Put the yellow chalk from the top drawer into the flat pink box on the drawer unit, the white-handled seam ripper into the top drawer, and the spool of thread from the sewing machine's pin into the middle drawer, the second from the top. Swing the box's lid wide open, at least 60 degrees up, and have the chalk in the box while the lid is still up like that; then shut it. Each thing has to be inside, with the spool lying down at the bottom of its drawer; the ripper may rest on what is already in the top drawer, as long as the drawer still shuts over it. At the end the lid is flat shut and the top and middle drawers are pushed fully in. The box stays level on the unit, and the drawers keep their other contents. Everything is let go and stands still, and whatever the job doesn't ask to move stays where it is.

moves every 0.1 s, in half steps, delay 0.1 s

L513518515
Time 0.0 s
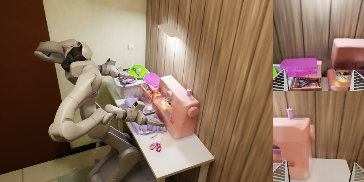C534 R532761566585540534537500407119e405703475 L486753689587534536538500407119e335696684

L525538531498498501500
L536544538497498502500
L537540540
L537538540500498500500e529546513
L537542540498498501500e529546513
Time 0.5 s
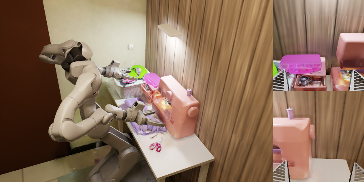C534 R532761566585540534537500407119e405703475 L492763697586536536539499408119e341703688

L538540542
L537540540498498501500
L537540540
L538538542498498501500
L538538542
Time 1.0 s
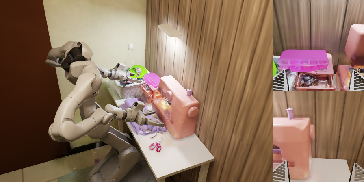C534 R532761566585540534537500407119e405703475 L500775706584539537541497409119e349713691

L538538542498498501500
L536538543
L538538542498498501500
L536534538
L530526535498498501500
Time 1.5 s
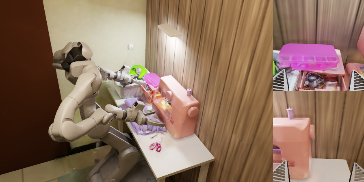C534 R532761566585540534537500407119e405703475 L508786716583541538543496410119e357720694

L524522529
L516512515
L513510511
L513512511
L512512513500498500500
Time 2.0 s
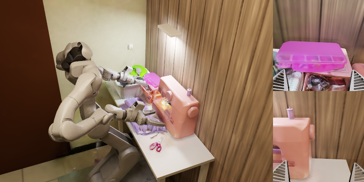C534 R532761566585540534537500407119e405703475 L512792721582542538544495410119e362723696

L511508512
L508504511
L507504510
L506506505
L506506505
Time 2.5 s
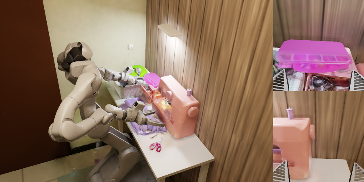C534 R532761566585540534537500407119e405703475 L514794723582542539544495411119e365725696

L508504507499500498500
L506500505
L504498502
hold
hold
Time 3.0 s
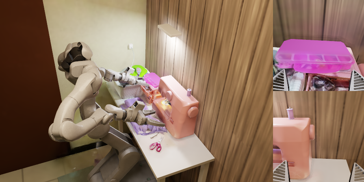C534 R532761566585540534537500407119e405703475 L515795725582542538544495411119e366726696

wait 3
L510514503498498501500
L520530507
L526520516
L526504518
L519498513
L514500509
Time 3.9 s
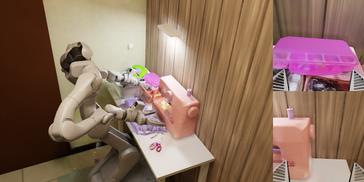C534 R532761566585540534537500407119e405703475 L520799726582543539545494411119e370730696

L509494506
L506490505
L505484504
L504480505
L502478503
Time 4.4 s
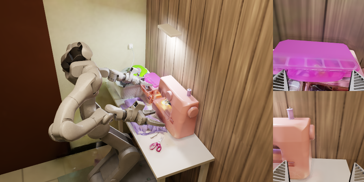C534 R532761566585540534537500407119e405703475 L522797727582543539545494411119e372730697

L501478502
L500488500
hold
L496504501
L496504501
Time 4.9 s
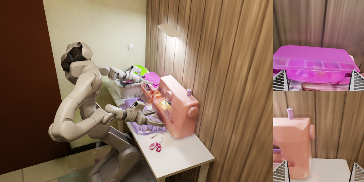C534 R532761566585540534537500407119e405703475 L523793728582542539545494411119e372728698

L496504501
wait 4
L496508501508502504500
L492516503515506507500
L501514504512504506500
L509508509508502504500
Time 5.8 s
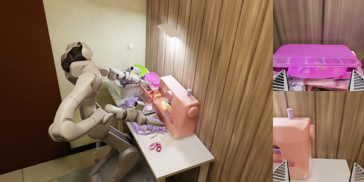C534 R532761566585540534537500407119e405703475 L521795728581543540543501410119e372728698

L512488506
L508474504
L507466502
L506466501
L506492501500498500500
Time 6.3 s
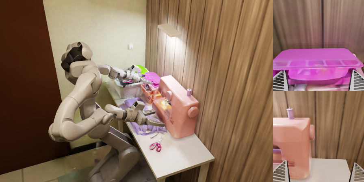C534 R532761566585540534537500407119e405703475 L523791729581543540543504410119e373727700

L506514501
L519510509500494500500
L529492516500492497500
L527480513500494497500
L519478509
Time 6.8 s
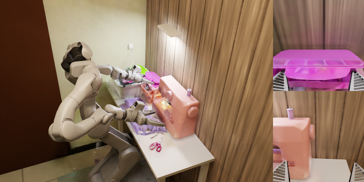C534 R532761566585540534537500407119e405703475 L526792731579543543547504412119e376729699

L514480502
L511478502
L511478505
L511480505
L512480503
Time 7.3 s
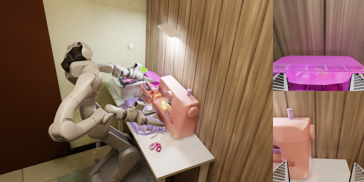C534 R532761566585540534537500407119e405703475 L528788732579543544547504412119e378729700

L514478505
L514476505
L511476505
L511478505
L511478505
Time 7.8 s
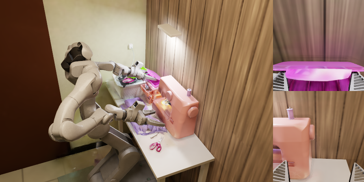C534 R532761566585540534537500407119e405703475 L530784732579543544547504412119e380728701

L512476503
L514476505
L514478505
L515478507
L515478507
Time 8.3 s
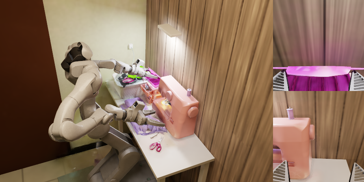C534 R532761566585540534537500407119e405703475 L532780733579543544547504412119e381728702

L516476508
L516478508
L516478508
L517480510
L517480510
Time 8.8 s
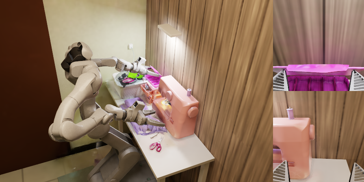C534 R532761566585540534537500407119e405703475 L535776734579543544547504412119e384727704

L517482510
L519484509
L492472496
L466456480
L472476478
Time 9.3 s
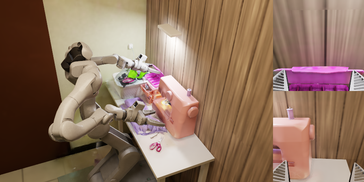C534 R532761566585540534537500407119e405703475 L536769736579542545548503412119e385726705

L489504485
L498506497
hold
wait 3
L485506486494502509500
L472512471491502519500
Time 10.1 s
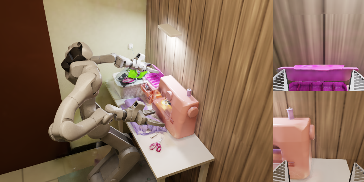C534 R532761566585540534537500407119e405703475 L533768733579544543547503412119e383725705

L473518470490502527500
L483524470485502531500
L489518478485502531500
L492518479485502531500
L494516482487502529500
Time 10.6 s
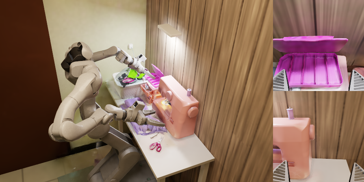C534 R532761566585540534537500407119e405703475 L525778723564569534544503410119e391720709

L495514484487502529500
L490498520493494528500e574326557
L501482529493494525500e579362534
L509480516491496524500e589388519
L516480505487498527500e598402508
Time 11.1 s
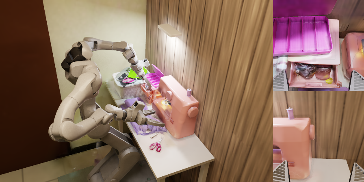C534 R532761566585540534537500407119e405703475 L518792712538590519540502408119e409694719

L520478500488498524500e598418498
L528474497490500520500e589436492
L536468498493500510500
L524482495496502505500
L508498494498502507500
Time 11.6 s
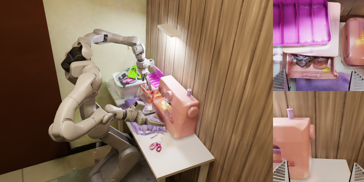C534 R532761566585540534537500407119e405703475 L517793710519598509541501409119e428680719

L503504490494500509500
L507502492496500508500e536474488
L506500495498502507500e533472488
L518486497497502502500
L511492495497500502500
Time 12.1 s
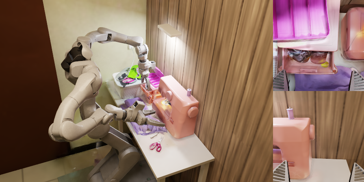C534 R532761566585540534537500407119e405703475 L516796708510599506540501408119e436677716

L504502492496500505500
L504504495498500507500e533474484
L503500498e523474488
L522480503
L516488501
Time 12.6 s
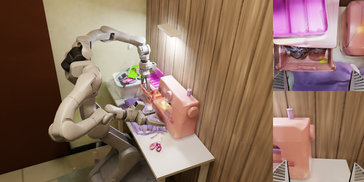C534 R532761566585540534537500407119e405703475 L515797707505600503539501408119e441674714

L510494500
L510494500
L510494500
L507496500
L504498499
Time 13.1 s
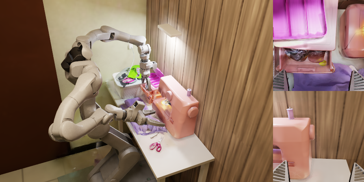C534 R532761566585540534537500407119e405703475 L516796707506600503540501408119e442674714

hold
hold
hold
L512508486498500501460
L526516471495500504460
L530522463494502505460
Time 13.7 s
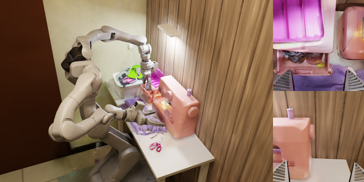C534 R532761566585540534537500407119e405703475 L519796705506600503540500408087e444674713

L526526461493502508465e562496460
L512536472496502505475e548496467
L512532489500502500495
L503538498
L494546499
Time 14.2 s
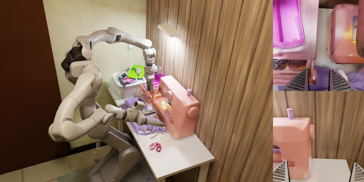C534 R532761566585540534537500407119e405703475 L524803699504600498540497408039e454675706

L492542499
L492536499
L490522510e508500494
L487512519e503492498
L499490516
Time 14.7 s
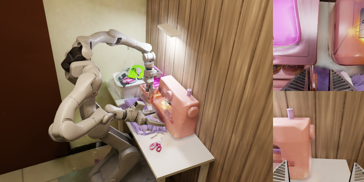C534 R532761566585540534537500407119e405703475 L522811699503600498540497408039e456678705

L497482502
L496492491
L497504490
L495512494
L493518498
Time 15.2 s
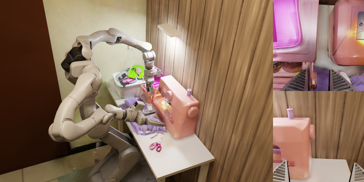C534 R532761566585540534537500407119e405703475 L523809698504600499540497408039e456676705

L480516500
L468510501e485490511
L464506504e481484514
L475496506
L499496513
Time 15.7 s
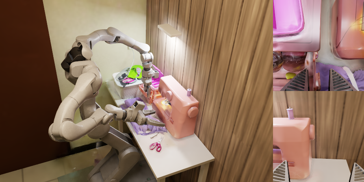C534 R532761566585540534537500407119e405703475 L518811698503600498539497408039e454675706

L519500523
L513468515
L496438498
L483436510501500502500
L472452530504498502500
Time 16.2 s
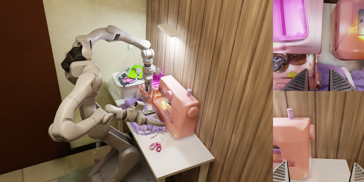C534 R532761566585540534537500407119e405703475 L520803700503600498540497408039e453672707

L472476533
L481488521501498502500
L483496515e502482496
L485498513500498503500e507480492
L503490510
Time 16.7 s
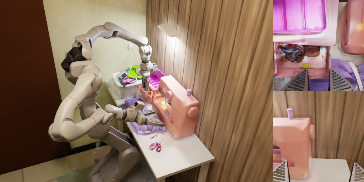C534 R532761566585540534537500407119e405703475 L514799705501600500542499409039e449667709

L497494510
L487498509
L488498511502500503500
L491500509e505492494
L492502503
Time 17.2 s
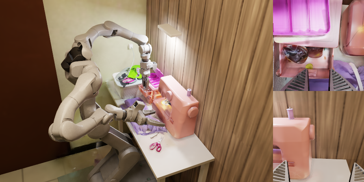C534 R532761566585540534537500407119e405703475 L514797707501600500543500410039e449665709

hold
hold
hold
hold
L498514514498498501467
L500526530498498501467
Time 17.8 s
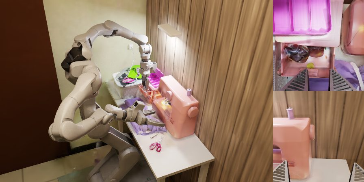C534 R532761566585540534537500407119e405703475 L514798707501600500543500410030e449665708

L496538528501498502486
L493544518501500502506
L493546508500500500506
L488546501498500501506
L492536499500500500506
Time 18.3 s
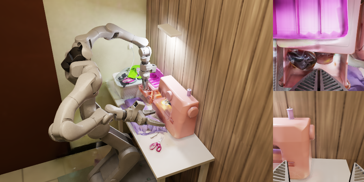C534 R532761566585540534537500407119e405703475 L513806712501600500544499410001e452669707

L496526501501500502505
L499514496
L501508494
L502504489
L507502485
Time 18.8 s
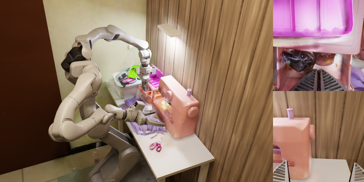C534 R532761566585540534537500407119e405703475 L513810711500600500544500410003e453672707

L507502482
L506502481e498506501
L505492489e494502505
L498486497
L487446499
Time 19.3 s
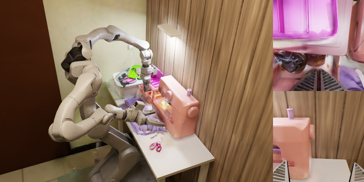C534 R532761566585540534537500407119e405703475 L515809708500600500544500410003e453672707

L486408498
L492432503
L499474506
L498498504
hold
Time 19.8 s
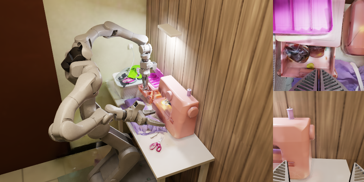C534 R532761566585540534537500407119e405703475 L513797707500600500544500410003e449666709

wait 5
L499512513
L499526526
L497538522
L495544514
L492546503
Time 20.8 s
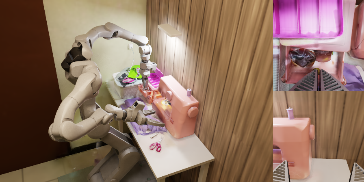C534 R532761566585540534537500407119e405703475 L513802712500600500544500410003e450668708

L490548497
L498538497
L499528498
L502516496
L504508495
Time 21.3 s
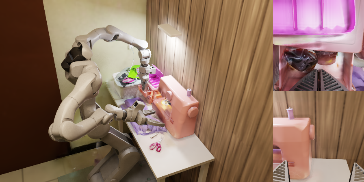C534 R532761566585540534537500407119e405703475 L512811712500600500544500410003e452673708

L509504489
L513502483
L513502481
L511502482
L509492489
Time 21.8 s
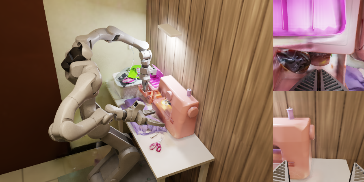C534 R532761566585540534537500407119e405703475 L514811709500600500544500410003e453673707

L505482494
L503460498
L502444499
L493440500
L484442499
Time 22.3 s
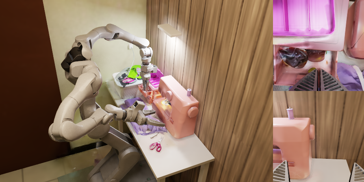C534 R532761566585540534537500407119e405703475 L514803707500600500544500410003e452670708

L490464500
L498486501
hold
hold
hold
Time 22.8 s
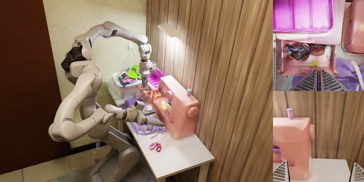C534 R532761566585540534537500407119e405703475 L512797707500600500544500410003e448666709

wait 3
L508514507500498500523
L515526514502498499523
L510540510500500500512
L504544505
L496542501
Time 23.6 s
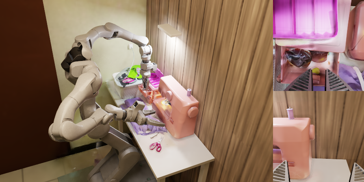C534 R532761566585540534537500407119e405703475 L515802710501600500545500411024e450668708

L492536496
L494530495
L498520497
L499518498
L500516500
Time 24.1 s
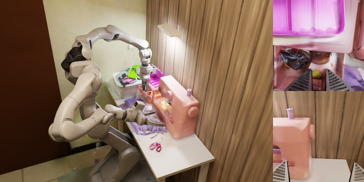C534 R532761566585540534537500407119e405703475 L514809709500600500545500411024e452672708

L499516498
L502512499
L503508498
L502504496
L502504493
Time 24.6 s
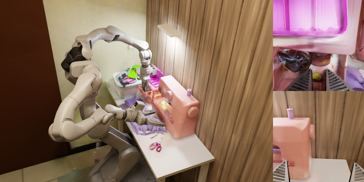C534 R532761566585540534537500407119e405703475 L514811709500600500545500411024e453674707

L505502489
L505502489
L501502492
L499504496
L499504496
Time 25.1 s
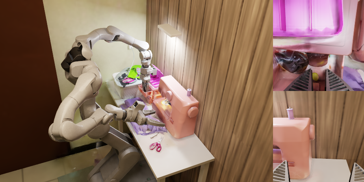C534 R532761566585540534537500407119e405703475 L514811708500600500545500410024e453674707

L500502497
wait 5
L496500505
L493498510
L491498511
L495502506
L497506502
L498504501
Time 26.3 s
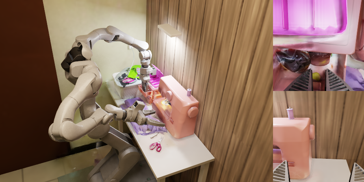C534 R532761566585540534537500407119e405703475 L514811709500600500545500411024e453674707

L498504501
L499504498
L500504493
L500502493
L499502496
hold
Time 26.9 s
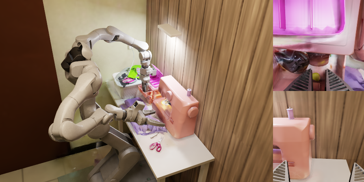C534 R532761566585540534537500407119e405703475 L514812708500600500545500410024e453674707

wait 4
L501502494
L505502489
L504500492
L502500493
hold
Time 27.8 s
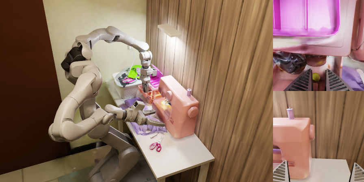C534 R532761566585540534537500407119e405703475 L514812707500600500545500410025e453674707

L502498499
L500494500
L500492500
L499494506
L497494510
L495494514
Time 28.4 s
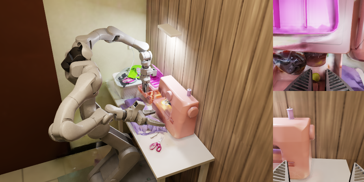C534 R532761566585540534537500407119e405703475 L514812706500600500545500411025e453674707

L496494515
L500498510
L500500507
L499502506
L498504504
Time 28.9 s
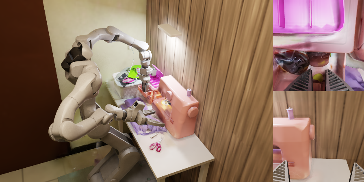C534 R532761566585540534537500407119e405703475 L514812708500600499545499411025e453674707

L498504504
L499502506
L499502506
L498502504
L498500504
L498500504
L498500504
L499500506
L499500506
L498500504
L498500504
L498500504
L498500504
L498498504502502499500
L498494504502506499500
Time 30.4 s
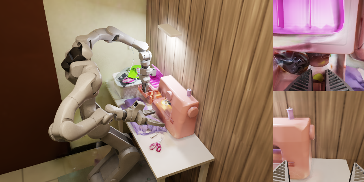C534 R532761566585540534537500407119e405703475 L513812708500600500544499410025e453674707

L497494502502522499500
L496494501500534500500
L496498498501522502500
L499500498501506502500
hold
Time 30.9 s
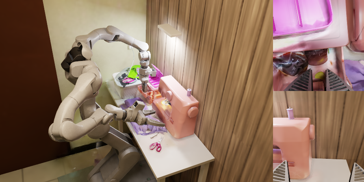C534 R532761566585540534537500407119e405703475 L512812708500600500529500404025e453673707

hold
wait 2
L500500500500500500489
L500500500500500500489
L500500500500500500495
hold
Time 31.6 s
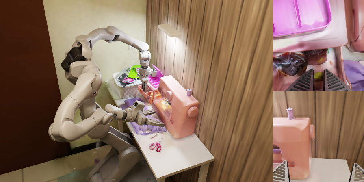C534 R532761566585540534537500407119e405703475 L513812708500600500529500404018e453673707

hold
hold
L500500500500500500507
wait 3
L504498502
L507494502
L507490502
L507486502
L510442503
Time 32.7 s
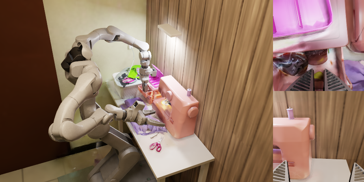C534 R532761566585540534537500407119e405703475 L513812708500600501529501404018e453672707

L511400505499498496500
L531408529505492484500
L548432549511486475500
L556454553512482472500
L556464553512484472500
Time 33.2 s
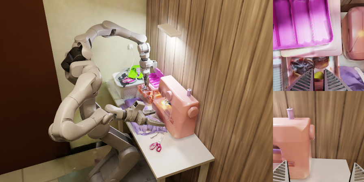C534 R532761566585540534537500407119e405703475 L519795713510599505535501406018e445665711

L533480535507490482500e466506518
L528486529505490486500e475510513
L528496532505490486500
L528496532505490486500
L517496517503494490500
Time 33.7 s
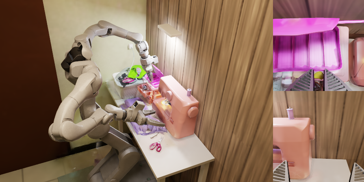C534 R532761566585540534537500407119e405703475 L528791722525596513544501410018e438665715

L513506511
L514514509
L517514510
L515512507
L512510506
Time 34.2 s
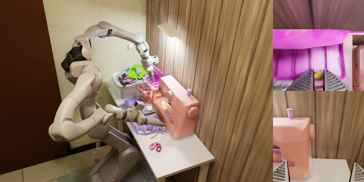C534 R532761566585540534537500407119e405703475 L531793725527595514545500411018e438667715

L509508506
L509506506
L509506506
L508506504502500499500
L506504501
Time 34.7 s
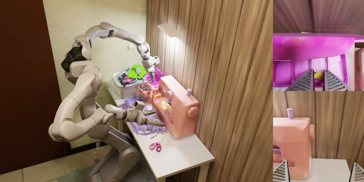C534 R532761566585540534537500407119e405703475 L533795726527595514545500411018e441668714

L506502501
L504500502
L504498502
L504498502
L504498502
L502498503
hold
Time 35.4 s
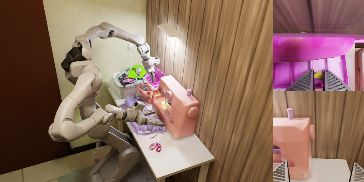C534 R532761566585540534537500407119e405703475 L533796726528595514545500411018e441668714

hold
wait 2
L500500500499498498514
L500500500499498498508
hold
hold
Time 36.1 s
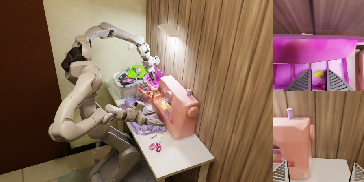C534 R532761566585540534537500407119e405703475 L534796727528595515546500411027e440668714

hold
hold
L492456493502502499500
L486412488502502496500
L492384493505506489500
L497380500508508484500
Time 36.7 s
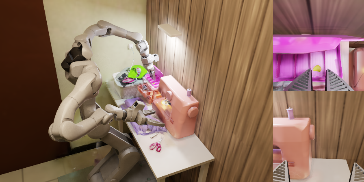C534 R532761566585540534537500407119e405703475 L532786724530594515544500410026e435665716

L500380503509508481500
L500380503509508481500
L498426504506504488500e449496508
L499472506504502495500e478504504
L491508504
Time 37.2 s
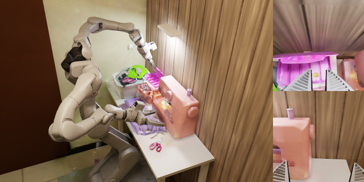C534 R532761566585540534537500407119e405703475 L532761723543588518539499408026e419659719

L494506502
hold
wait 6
L525496514
L553494528
L565496534
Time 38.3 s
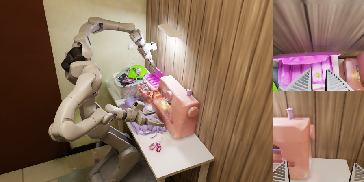C534 R532761566585540534537500407119e405703475 L534762726542589518539500408026e421659718

L565502532502500499500
L544532520
L523560508
L492560496
L472544486e473530514
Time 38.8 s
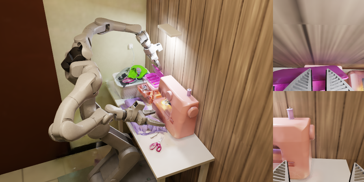C534 R532761566585540534537500407119e405703475 L544768731543588518539500408026e431661716

L464532484e462528516
L459538488
L465538489
L469538488
L470548490
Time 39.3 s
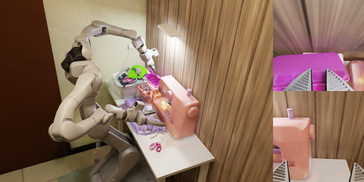C534 R532761566585540534537500407119e405703475 L536777727543588518538500408026e425666719

L472554493
L478560494
L484562495
L492538496
L496524498
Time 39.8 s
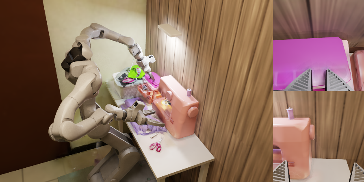C534 R532761566585540534537500407119e405703475 L530791725543588519539501408026e423671720

L503520500
L503516500
L503504500
L483474480
L464446462
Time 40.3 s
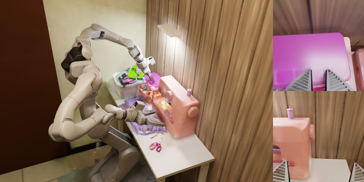C534 R532761566585540534537500407119e405703475 L530793725543588519539500408026e423672720

L478454474
L498476497
L502492503
L503494500
L503496500
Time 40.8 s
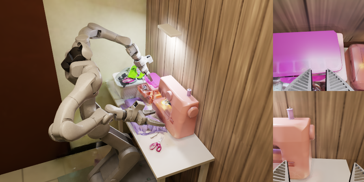C534 R532761566585540534537500407119e405703475 L526787720543589518539500408026e418671721

L503494500
L503496500
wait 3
L485504476
L470510452498498501500
L460518438496496505500
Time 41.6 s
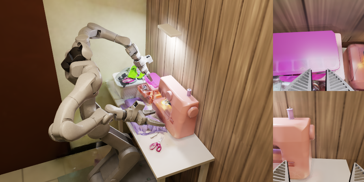C534 R532761566585540534537500407119e405703475 L525787718543588519539500408026e417671721

L458520439496496505500
L461520437498496504500
L461522437496496505500
L468522432496496505500
L472522431496496505500
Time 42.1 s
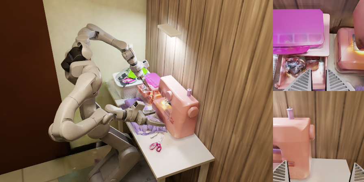C534 R532761566585540534537500407119e405703475 L515790703539590518543500410026e417673721

L480524425496496505500
L486526426496496505500
L492526424494496505500
L512510429496496501500
L518510430496496501500e586472472
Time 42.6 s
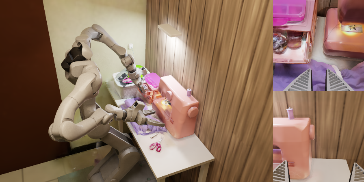C534 R532761566585540534537500407119e405703475 L510797685533593516547499412026e427674719

L518510430497498502500
L521510430498498501500
L511520430497496502500e579492459
L505522429495496504500
L514516428497496502500
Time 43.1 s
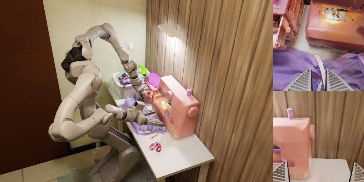C534 R532761566585540534537500407119e405703475 L512801667529595514551497414026e446671711

L504524428496496505500
L501526427495496504500
L502526429495496504500
L501528427496496505500e559508442
L503526426496496505500e557508439
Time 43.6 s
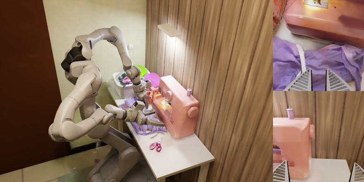C534 R532761566585540534537500407119e405703475 L514806650526596511555495416026e460674700

L509522427497496502500
L507524425495496504500
L499528427496496505500
L499528427496496505500e538514437
L499528427494496505500e536510437
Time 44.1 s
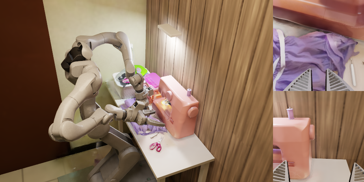C534 R532761566585540534537500407119e405703475 L515811632522597509558495419026e471678687

L509522427495496504500
L507520428497496502500
L499518454
L496518461497498502500
L499516458497496502500
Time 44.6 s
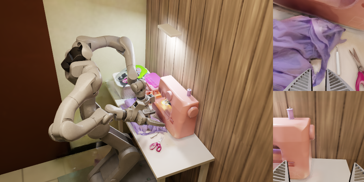C534 R532761566585540534537500407119e405703475 L516816617519598506561493421026e477682675

L500516456498496504500
L497512472
L498510477
L495510476497500502500
L498510477
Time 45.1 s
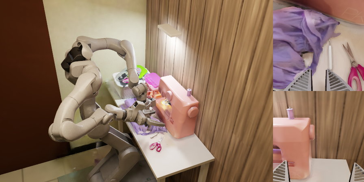C534 R532761566585540534537500407119e405703475 L517818610517598506563493422026e479685669

L497510480
L497508480498498501500
L498506484
L499506488
L499506488
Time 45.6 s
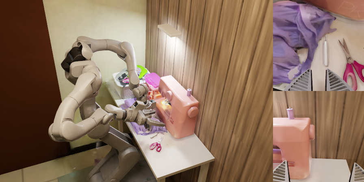C534 R532761566585540534537500407119e405703475 L517819605516599504563493423026e479687667

L498506487
L497506490
L498504494
L499504498
L497504500
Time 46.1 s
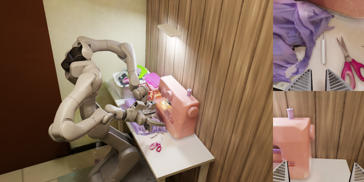C534 R532761566585540534537500407119e405703475 L517820604516599504563493423026e479688665

L497504500
hold
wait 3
L516518501500498503500
L530534503501498504500
L532542499502500503500
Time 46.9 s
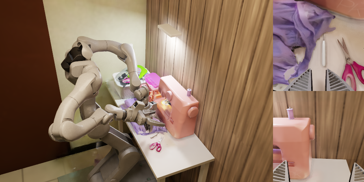C534 R532761566585540534537500407119e405703475 L519822604515599505565494424026e479690664

L526538496502500503500
L515528497
L508526497e495528494
L503526498e495530496
L498526501
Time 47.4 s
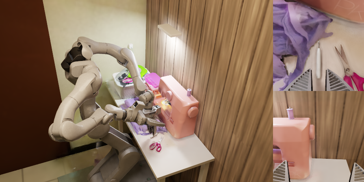C534 R532761566585540534537500407119e405703475 L525830604514599506565496424026e479695659

L501520502
L503516498
L502512499
L502510499
L502510499
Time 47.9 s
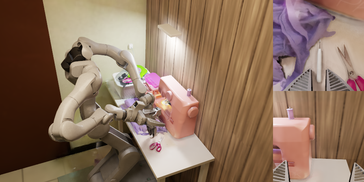C534 R532761566585540534537500407119e405703475 L525834605513599506566496425026e479699657

L502512499
L502510499
L500506500
hold
hold
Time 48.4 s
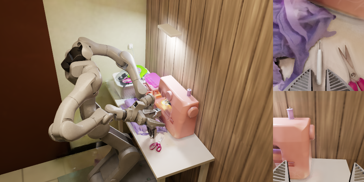C534 R532761566585540534537500407119e405703475 L525836605513599506566496425026e478700657

hold
L500500497500502500483
L499500498501500502483
L500500500500500500495
hold
hold
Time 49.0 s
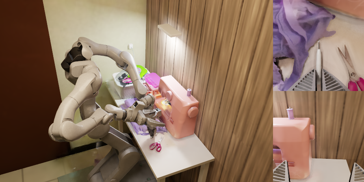C534 R532761566585540534537500407119e405703475 L525836605513599506565496424009e478700656

hold
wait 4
L500486500
L500472500
L497436520496508498500
L488410538489516495500
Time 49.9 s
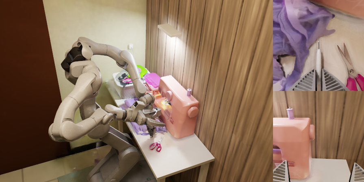C534 R532761566585540534537500407119e405703475 L524833604513599505564496423009e478697660

L492418563489516495500e479438620
L495436575492512496500e471446606
L494456576494510499500
L495464571496510498500
L495466568496510498500
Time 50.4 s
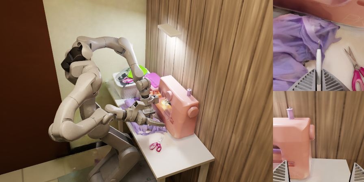C534 R532761566585540534537500407119e405703475 L520818619514599496554489417009e473684683

L495466568497510500500
L498466568497510500500
L497468567497510500500
L495470568497508500500
L494470566498508501500
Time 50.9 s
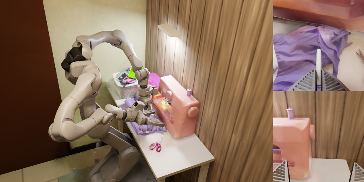C534 R532761566585540534537500407119e405703475 L517811634513599491547486413009e464676696

L492470568500506503500
L494472569500504503500
L495476571501502504500
L493478572501502504500
L492478570502502506500
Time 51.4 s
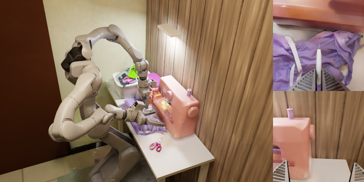C534 R532761566585540534537500407119e405703475 L514805650509599490544487411009e456670704

L490480571503500508500e485468506
L490480571503500508500e488468504
L498474568504502505500
L495476568502502506500
L489480570502500506500
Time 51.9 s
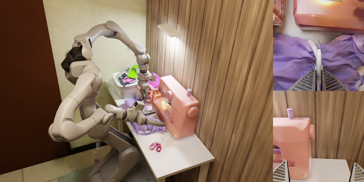C534 R532761566585540534537500407119e405703475 L511801667502600492544492410009e452664706

L489480570503500508500
L489480570503500508500e499480496
L493484572503500508500
L504482569502502506500
L503490562502502506500
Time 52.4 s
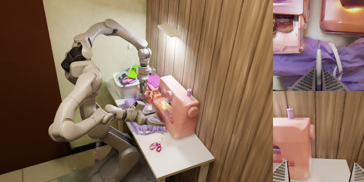C534 R532761566585540534537500407119e405703475 L508797685495600494544496410009e451661706

L502496553502502506500
L499500543499502506500e525496480
L498502524e520492480
L508492521503502500500
L509494523
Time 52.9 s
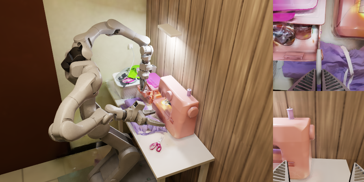C534 R532761566585540534537500407119e405703475 L508796695491599493544498410009e455661703

L503498525501500502500
L501500519
L499500513500502503500
L501500512e517500485
L501500512e515500487
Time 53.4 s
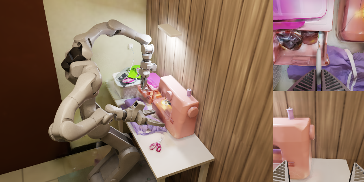C534 R532761566585540534537500407119e405703475 L508796700490599493544499410009e457662702

L505496514501502502500
L504496512
L500500507
hold
hold
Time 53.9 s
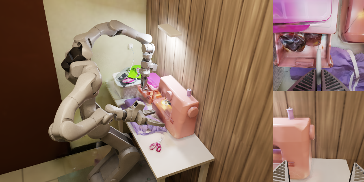C534 R532761566585540534537500407119e405703475 L509796702489599494544499410009e459662700

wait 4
L504518505
L507536510503500500500
L511532509
L520516507
L523508511
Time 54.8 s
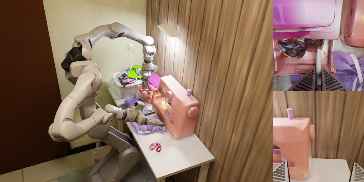C534 R532761566585540534537500407119e405703475 L511800704489599495544500410009e462666698

L521510512
L519516509504500492500
L515520507508500484500
L519512509509500481500
L513502511505498489500e466496532
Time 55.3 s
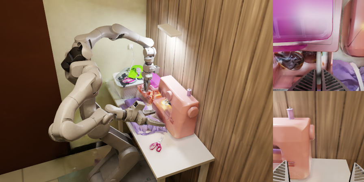C534 R532761566585540534537500407119e405703475 L516804705495600498543501410009e462668698

L510502507503498490500e473502527
L500512510504498492500
L503510508504498492500
L511504509505498489500
L511504509505500489500
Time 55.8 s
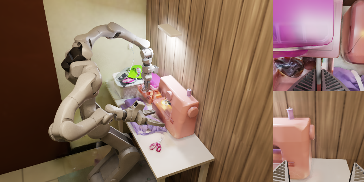C534 R532761566585540534537500407119e405703475 L518806707503600502543500410009e455667704

L510504507506500491500
L508502504502498493500
L504498505
L502496506
L504498505
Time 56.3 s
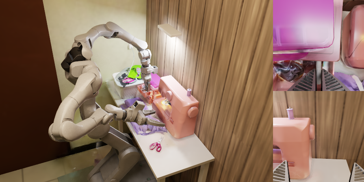C534 R532761566585540534537500407119e405703475 L519807707508600504543500410009e452667707

L502498503
L502498503
L502498503
hold
L501500502500500500512
L501500502500500500512
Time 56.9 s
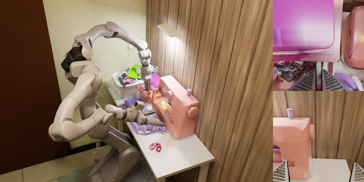C534 R532761566585540534537500407119e405703475 L520807708509600504543500410011e452667707

L500500500500500500508
hold
hold
hold
hold
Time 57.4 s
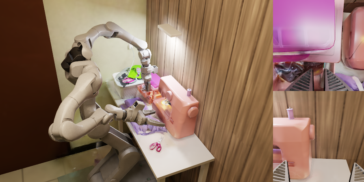C534 R532761566585540534537500407119e405703475 L520807708509600504544500410020e451666707

L489470495
L480442490
L473446487
L472468488
L475482489
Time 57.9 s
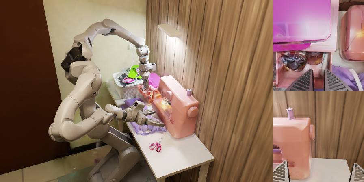C534 R532761566585540534537500407119e405703475 L515799706509600504543500410020e446661710

L487488492
L488492494
L486492495
L486492495
L489492495
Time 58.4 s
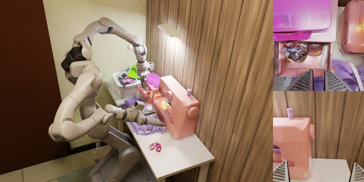C534 R532761566585540534537500407119e405703475 L511797704509600504543500410020e441659712

L489494495e498484497
L491494494e501482494
L502486493
L498490494
L495496496
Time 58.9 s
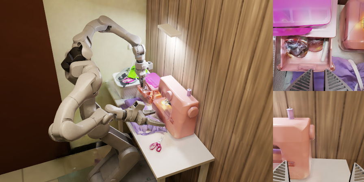C534 R532761566585540534537500407119e405703475 L509795703509600504543500410020e440657712

hold
hold
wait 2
L498502497507514500500
L495504496513530498500
L493504490516538498500
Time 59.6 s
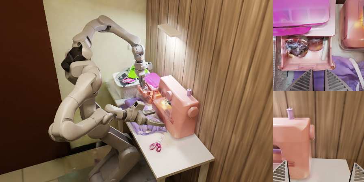C534 R532761566585540534537500407119e405703475 L508795703510599507537503407020e439656712

L491504487516538498500
L492506489516538498500
L492506489515538497500
L492506489515538497500
L491506487514536499500
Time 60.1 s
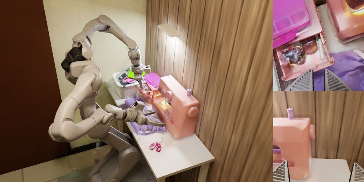C534 R532761566585540534537500407119e405703475 L507796702517597518505517402020e439656712

L490508490514536499500
L490508490516538498500
L490510490516538498500
L493510490516536498500
L493514490516536498500
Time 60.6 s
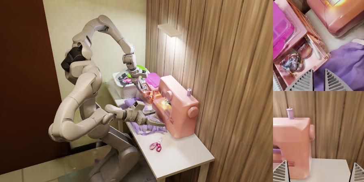C534 R532761566585540534537500407119e405703475 L506798700527593525475532409020e439656712

L490518490516538498500
L487524489516538501500
L489526491516536501500
L490526493516536501500
L487526489514538499500e504524505
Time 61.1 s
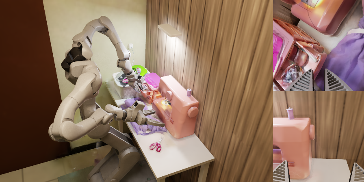C534 R532761566585540534537500407119e405703475 L505802699538588528449546427020e441659712

L490526490516538498500e504526505
L484528492516534501500
L491528494516536501500
L496526495517538500500
L518520504512526499500
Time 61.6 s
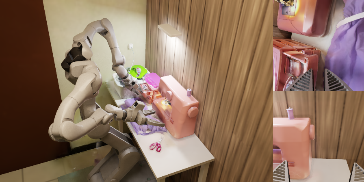C534 R532761566585540534537500407119e405703475 L505808698549583526430556455020e443663711

L537516513506514501500e506512498
L549510523503506500500e503510500
L537510527
L527506517
L527504510
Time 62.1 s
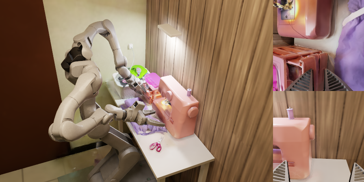C534 R532761566585540534537500407119e405703475 L513810702552582525426557464020e446665710

L524504509
L524504509
L520504507
L516504505
L510502503e497506502
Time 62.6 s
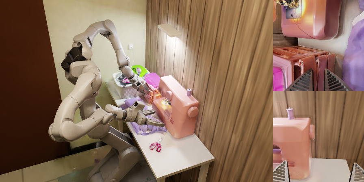C534 R532761566585540534537500407119e405703475 L519810705552582525426557464020e448665709

L508504501e497508502
L505506506
L506506508
L509504506
L510504503
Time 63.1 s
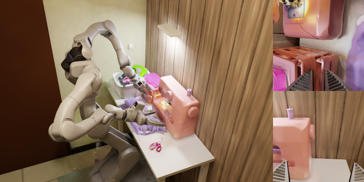C534 R532761566585540534537500407119e405703475 L521811706552582525426557464020e448666709

L506504501
hold
hold
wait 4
L500512497
L501524494500496500500
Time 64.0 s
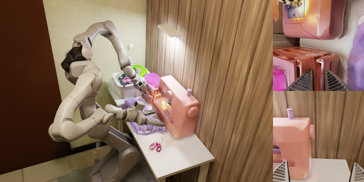C534 R532761566585540534537500407119e405703475 L522812706552582525426557465020e449666709

L500524497
L500520503
L498518504
L497518500
L489512495
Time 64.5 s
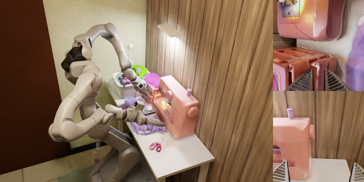C534 R532761566585540534537500407119e405703475 L523816705551582526427557463020e451670708

L483508490
L469506485
L454506484
L449508481
L449508481
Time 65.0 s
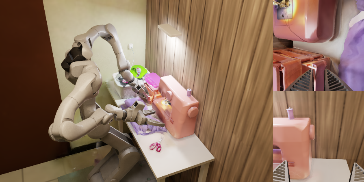C534 R532761566585540534537500407119e405703475 L518817702552581526427558464020e450672709

L449508481e476516518
L449506481e473518517
L459506488
L471504491
L483488497
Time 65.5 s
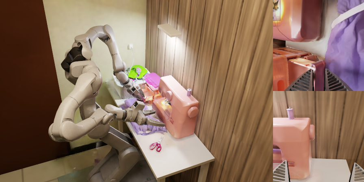C534 R532761566585540534537500407119e405703475 L509818698552582526427558464021e446674712

L490474500
L504440499
L511414495
L510436497
L507472502
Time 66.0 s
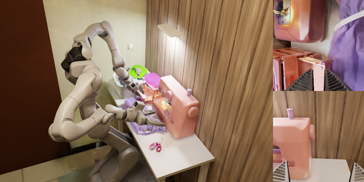C534 R532761566585540534537500407119e405703475 L509807696551582525426557464021e443668713

L496496505
L495500504
L495500504
L494500502
L496500501
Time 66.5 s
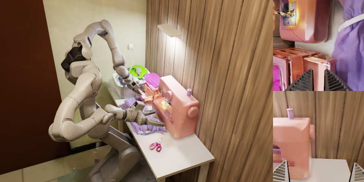C534 R532761566585540534537500407119e405703475 L509805696551582526427557464021e442666713

hold
hold
hold
L512476486490490493540
L523450473478480484540
L534434462473476477523
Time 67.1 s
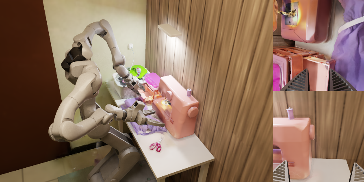C534 R532761566585540534537500407119e405703475 L509802695552582524430557458047e439665714

L533434461473476477500
L535436452472480478500
L535438447471482477500
L538436440471482474500e455520516
L536440437471484474500e464526512
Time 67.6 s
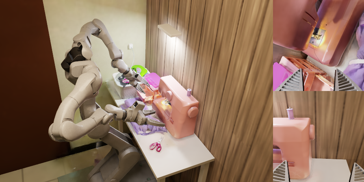C534 R532761566585540534537500407119e405703475 L518785683564575516452556433060e427665718

L523454433471486477500
L529448434470486475500
L532446432470486475500
L533448434471486477500
L534458435473490480500
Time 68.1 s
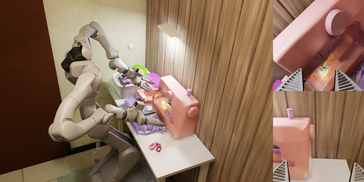C534 R532761566585540534537500407119e405703475 L527770668578561509474546415060e423670720

L535466440476494481500e520532497
L539472444476496481500e520538497
L537484446477498482500
L546486451480500483500
L551486451480500483500
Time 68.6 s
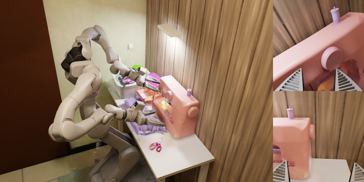C534 R532761566585540534537500407119e405703475 L538761655588547501485531406060e429678719

L553490451481502484500
L553492451483504483500e528556487
L556492451483504483500e522564486
L546510454481502487500
L549504452481504484500
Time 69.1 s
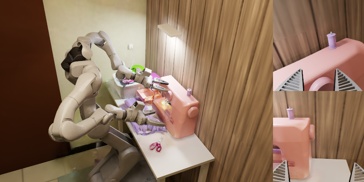C534 R532761566585540534537500407119e405703475 L553756644595532494487519403060e437688715

L552496449483504483500
L550494453484504485500e523562473
L543494457485504486500e512560476
L525512470487502492500
L513508478492502496500
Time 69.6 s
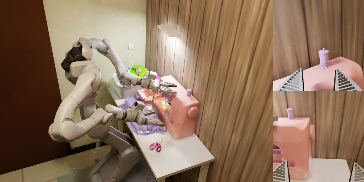C534 R532761566585540534537500407119e405703475 L565754635598517488487508401060e443700710

L513498481494502495500
L517494483492502493500
L517496483494502495500e499534488
L514496485496500495500e495532489
L505512486496500498500
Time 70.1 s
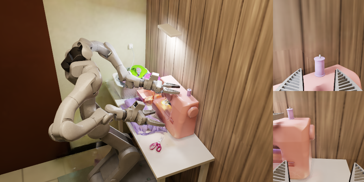C534 R532761566585540534537500407119e405703475 L570752631598512487486503401060e445705707

L505508486
L507498490498502497500
L507494490496502495500
L509496491496500495500e494522492
L506496491e491522494
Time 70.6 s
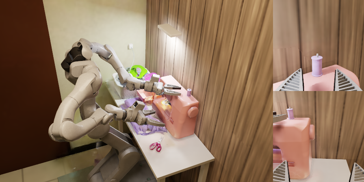C534 R532761566585540534537500407119e405703475 L572753630599509486486501401060e446709705

L499510491
L498508494
L499502496
hold
hold
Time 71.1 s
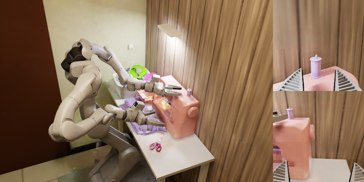C534 R532761566585540534537500407119e405703475 L572753629599509486486501401060e445711704

hold
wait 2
L526504501
L547510500
L540508500497500500500
L533502498
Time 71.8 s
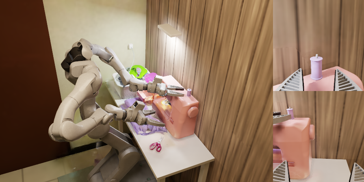C534 R532761566585540534537500407119e405703475 L578755629599509486486501401060e447712702

L532504499
L529504499e505512489
L523502501e501512492
L514514499
L510508500
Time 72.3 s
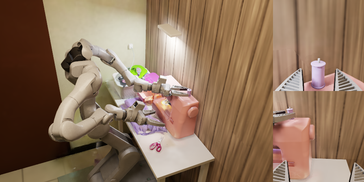C534 R532761566585540534537500407119e405703475 L585755629599508486486500401060e450714699

L509502499
L510502497
L512502499
L512502499
L512500499
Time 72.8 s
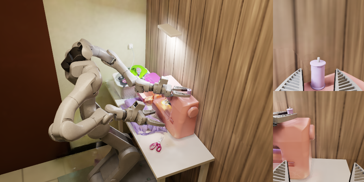C534 R532761566585540534537500407119e405703475 L587756628599508486486500401060e451715698

L510498500
L506498501
L504498502
hold
hold
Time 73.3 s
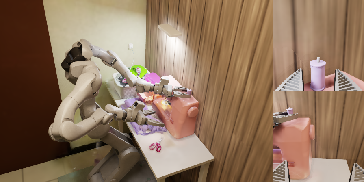C534 R532761566585540534537500407119e405703475 L588757628599508486486500401060e452715697

L501496502
L501496502
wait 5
L500500500500500500461
L500500500500500500461
L500500500500500500480
L500500500500500500493
L500500500500500500492
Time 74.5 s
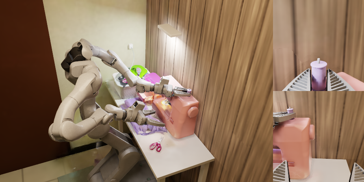C534 R532761566585540534537500407119e405703475 L589756628599508486486500401029e452714697

L500500500500500500492
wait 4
L500482500
L500464500
L501426502
L501398502
L476416508
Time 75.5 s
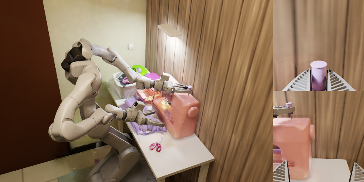C534 R532761566585540534537500407119e405703475 L588747628599509486486499401029e451710700

L451454514501500502490e457486539
L437494522501498509490e447498536
L429520522502496513490
L431528524503494515490
L432520522502494513490
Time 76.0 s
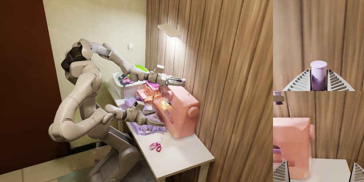C534 R532761566585540534537500407119e405703475 L576738632598513488488499401029e442705709

L432522522502494513490e452500523
L434522526502494513490e448502521
L433534527500494517490
L435532530501494519490
L441528538501494519490
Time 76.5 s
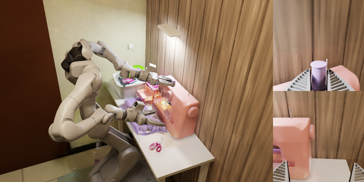C534 R532761566585540534537500407119e405703475 L559743638596526493493499400029e432703714

L446526542501492519490e456482517
L453528547503490520490e459484515
L449544542500492524490
L454542546499492526490
L462534553499490523490
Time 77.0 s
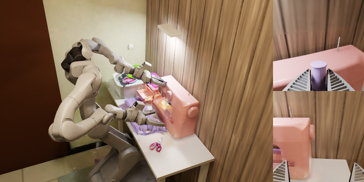C534 R532761566585540534537500407119e405703475 L546751648590544499501497400029e423697718

L466528555501490522490
L465532553500492524490
L465530553501492522490
L467528556501490522490
L466532555500490524490
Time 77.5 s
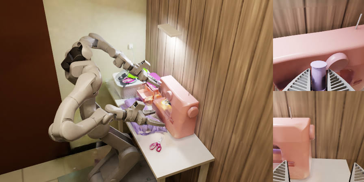C534 R532761566585540534537500407119e405703475 L536761660578563505509497400029e418688720

L471524558501490522490
L476518562501490519490
L472526560501490522490
L470534557499490523490e500468500
L478526558500490520490
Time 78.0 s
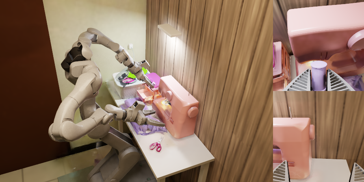C534 R532761566585540534537500407119e405703475 L526771672561579509518498402029e416679721

L481526556497492520490
L475536553495492521490
L473540554495492521490
L475542553495492521490
L476544552495492521490
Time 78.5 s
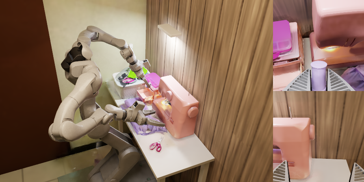C534 R532761566585540534537500407119e405703475 L519780686545589510526498403029e416676721

L475544548494492522490
L475544548494494522490
L477542549493494520490
L475544548493492520490
L474544549494492522490e540490493
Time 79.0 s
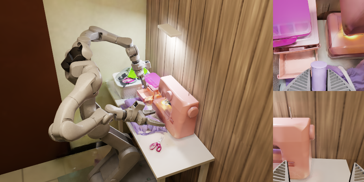C534 R532761566585540534537500407119e405703475 L512791698526596507533498406029e420676721

L477540544494494519490e543486491
L495518541497496512490
L495516531497496512490
L493514515498498507490
L494512512499500506490
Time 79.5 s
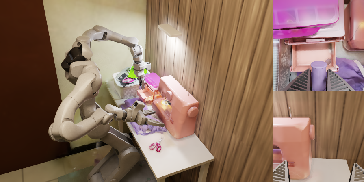C534 R532761566585540534537500407119e405703475 L508799708512599504538499408029e429675719

L491516514498498507490e524490492
L489518513498498507490e526488491
L505502514500498503490
L503502510500500503490
L495506506498500504490
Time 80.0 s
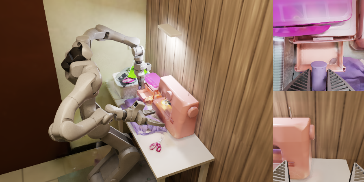C534 R532761566585540534537500407119e405703475 L506802711507600503540499408029e433673718

L495508506
L495510506498500504490e520490493
L493510508499500506490e523488491
L508496507
L504498499
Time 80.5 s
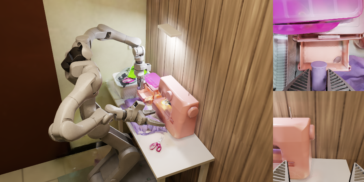C534 R532761566585540534537500407119e405703475 L504804713504600502541500409029e436673716

hold
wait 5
L516518508500498500490
L533534515
L533548515501498502490
L526550508
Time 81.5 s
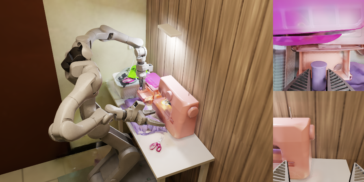C534 R532761566585540534537500407119e405703475 L509808715504600501542500409029e441674714

L514536505
L504530499
L502530499500498500490
L500530500
L501526502
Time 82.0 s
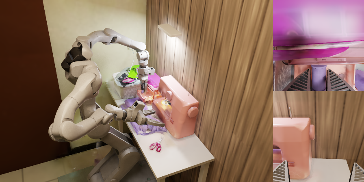C534 R532761566585540534537500407119e405703475 L512816716503600501543500410029e447679711

L501520502
L501514502
L501512502
L501514502
L501514502
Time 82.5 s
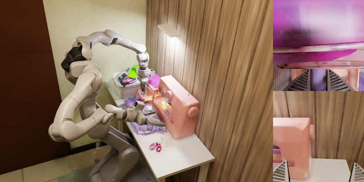C534 R532761566585540534537500407119e405703475 L512820716504600501543500410029e449681710

L500514503
L500514503
L500510503
L501506502
hold
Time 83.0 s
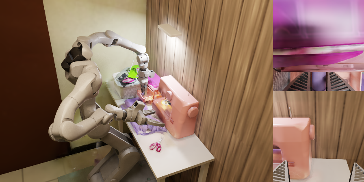C534 R532761566585540534537500407119e405703475 L512822716504600501543500410029e449682709

hold
hold
hold
hold
L500500500500500500514
L500500500500500500511
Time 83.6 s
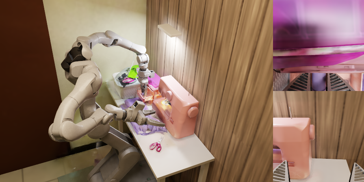C534 R532761566585540534537500407119e405703475 L512822716504600502543500410030e450683709

L500500500500500500508
hold
hold
hold
L496460498
L494422495
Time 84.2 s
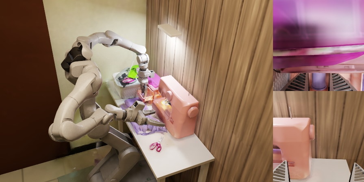C534 R532761566585540534537500407119e405703475 L512821716503600502543500410038e449682710

L484420482
L472438471500502497500
L464454467500504497500
L464460467
L479476481
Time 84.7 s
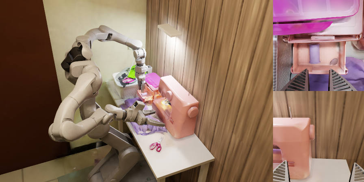C534 R532761566585540534537500407119e405703475 L505807709504600502541500409038e438674716

L495488496
L501496502
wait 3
L486520491502500499500
L470546482
L472566486
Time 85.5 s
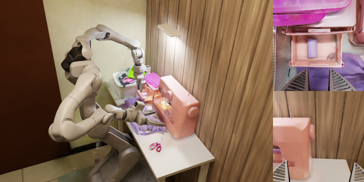C534 R532761566585540534537500407119e405703475 L502807707505600503541500409038e435674717

L487572492
L518550507
L540526520
L553508525
L548504522
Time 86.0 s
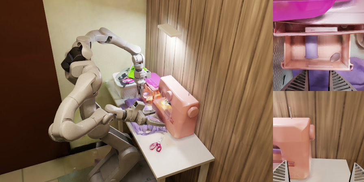C534 R532761566585540534537500407119e405703475 L506818709505600502542500409038e440679715

L532502514
L524502509
L523502511
L521502509
L516504505
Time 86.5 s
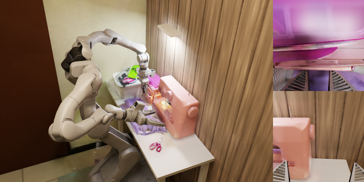C534 R532761566585540534537500407119e405703475 L514818714505600503542500409038e448680710

L512504503
L510502503
L507502502e503506498
L506502501e502508499
L500508503
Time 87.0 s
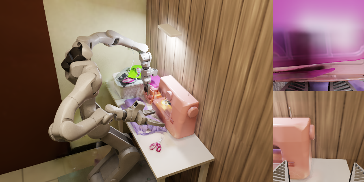C534 R532761566585540534537500407119e405703475 L518817715506600502542500409038e452681708

L502506503
L504504499
hold
hold
hold
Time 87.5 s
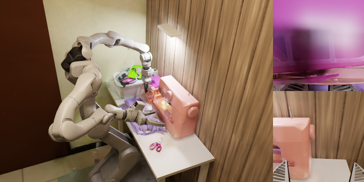C534 R532761566585540534537500407119e405703475 L519818716505600503541501409039e453682707

hold
L482490489500500497500
L463478480501498494500
L454452481507494485500
L457434485512492476500
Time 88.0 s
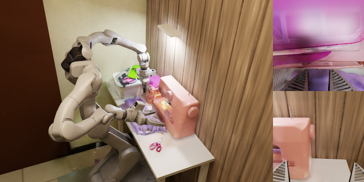C534 R532761566585540534537500407119e405703475 L514816712507600504541501409039e445680712

L457424482512492472500
L455424486512492472500
L474452494505494484500
L488484501501496494500
L499496506
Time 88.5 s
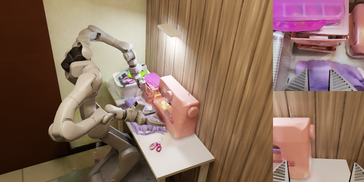C534 R532761566585540534537500407119e405703475 L506802708525596512545500411039e417675721

L500498503
L498498504
L498498504
hold
hold
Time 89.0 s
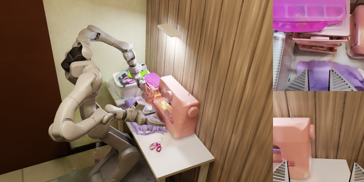C534 R532761566585540534537500407119e405703475 L505802708525596513546500411039e417675721

hold
hold
hold
hold
hold
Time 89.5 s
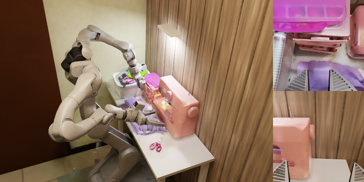C534 R532761566585540534537500407119e405703475 L506801709525596513546500411039e417675721

hold
hold
hold
hold
hold
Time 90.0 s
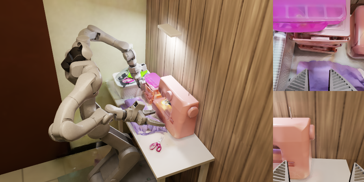C534 R532761566585540534537500407119e405703475 L505801709525596513546500411039e417675721

done
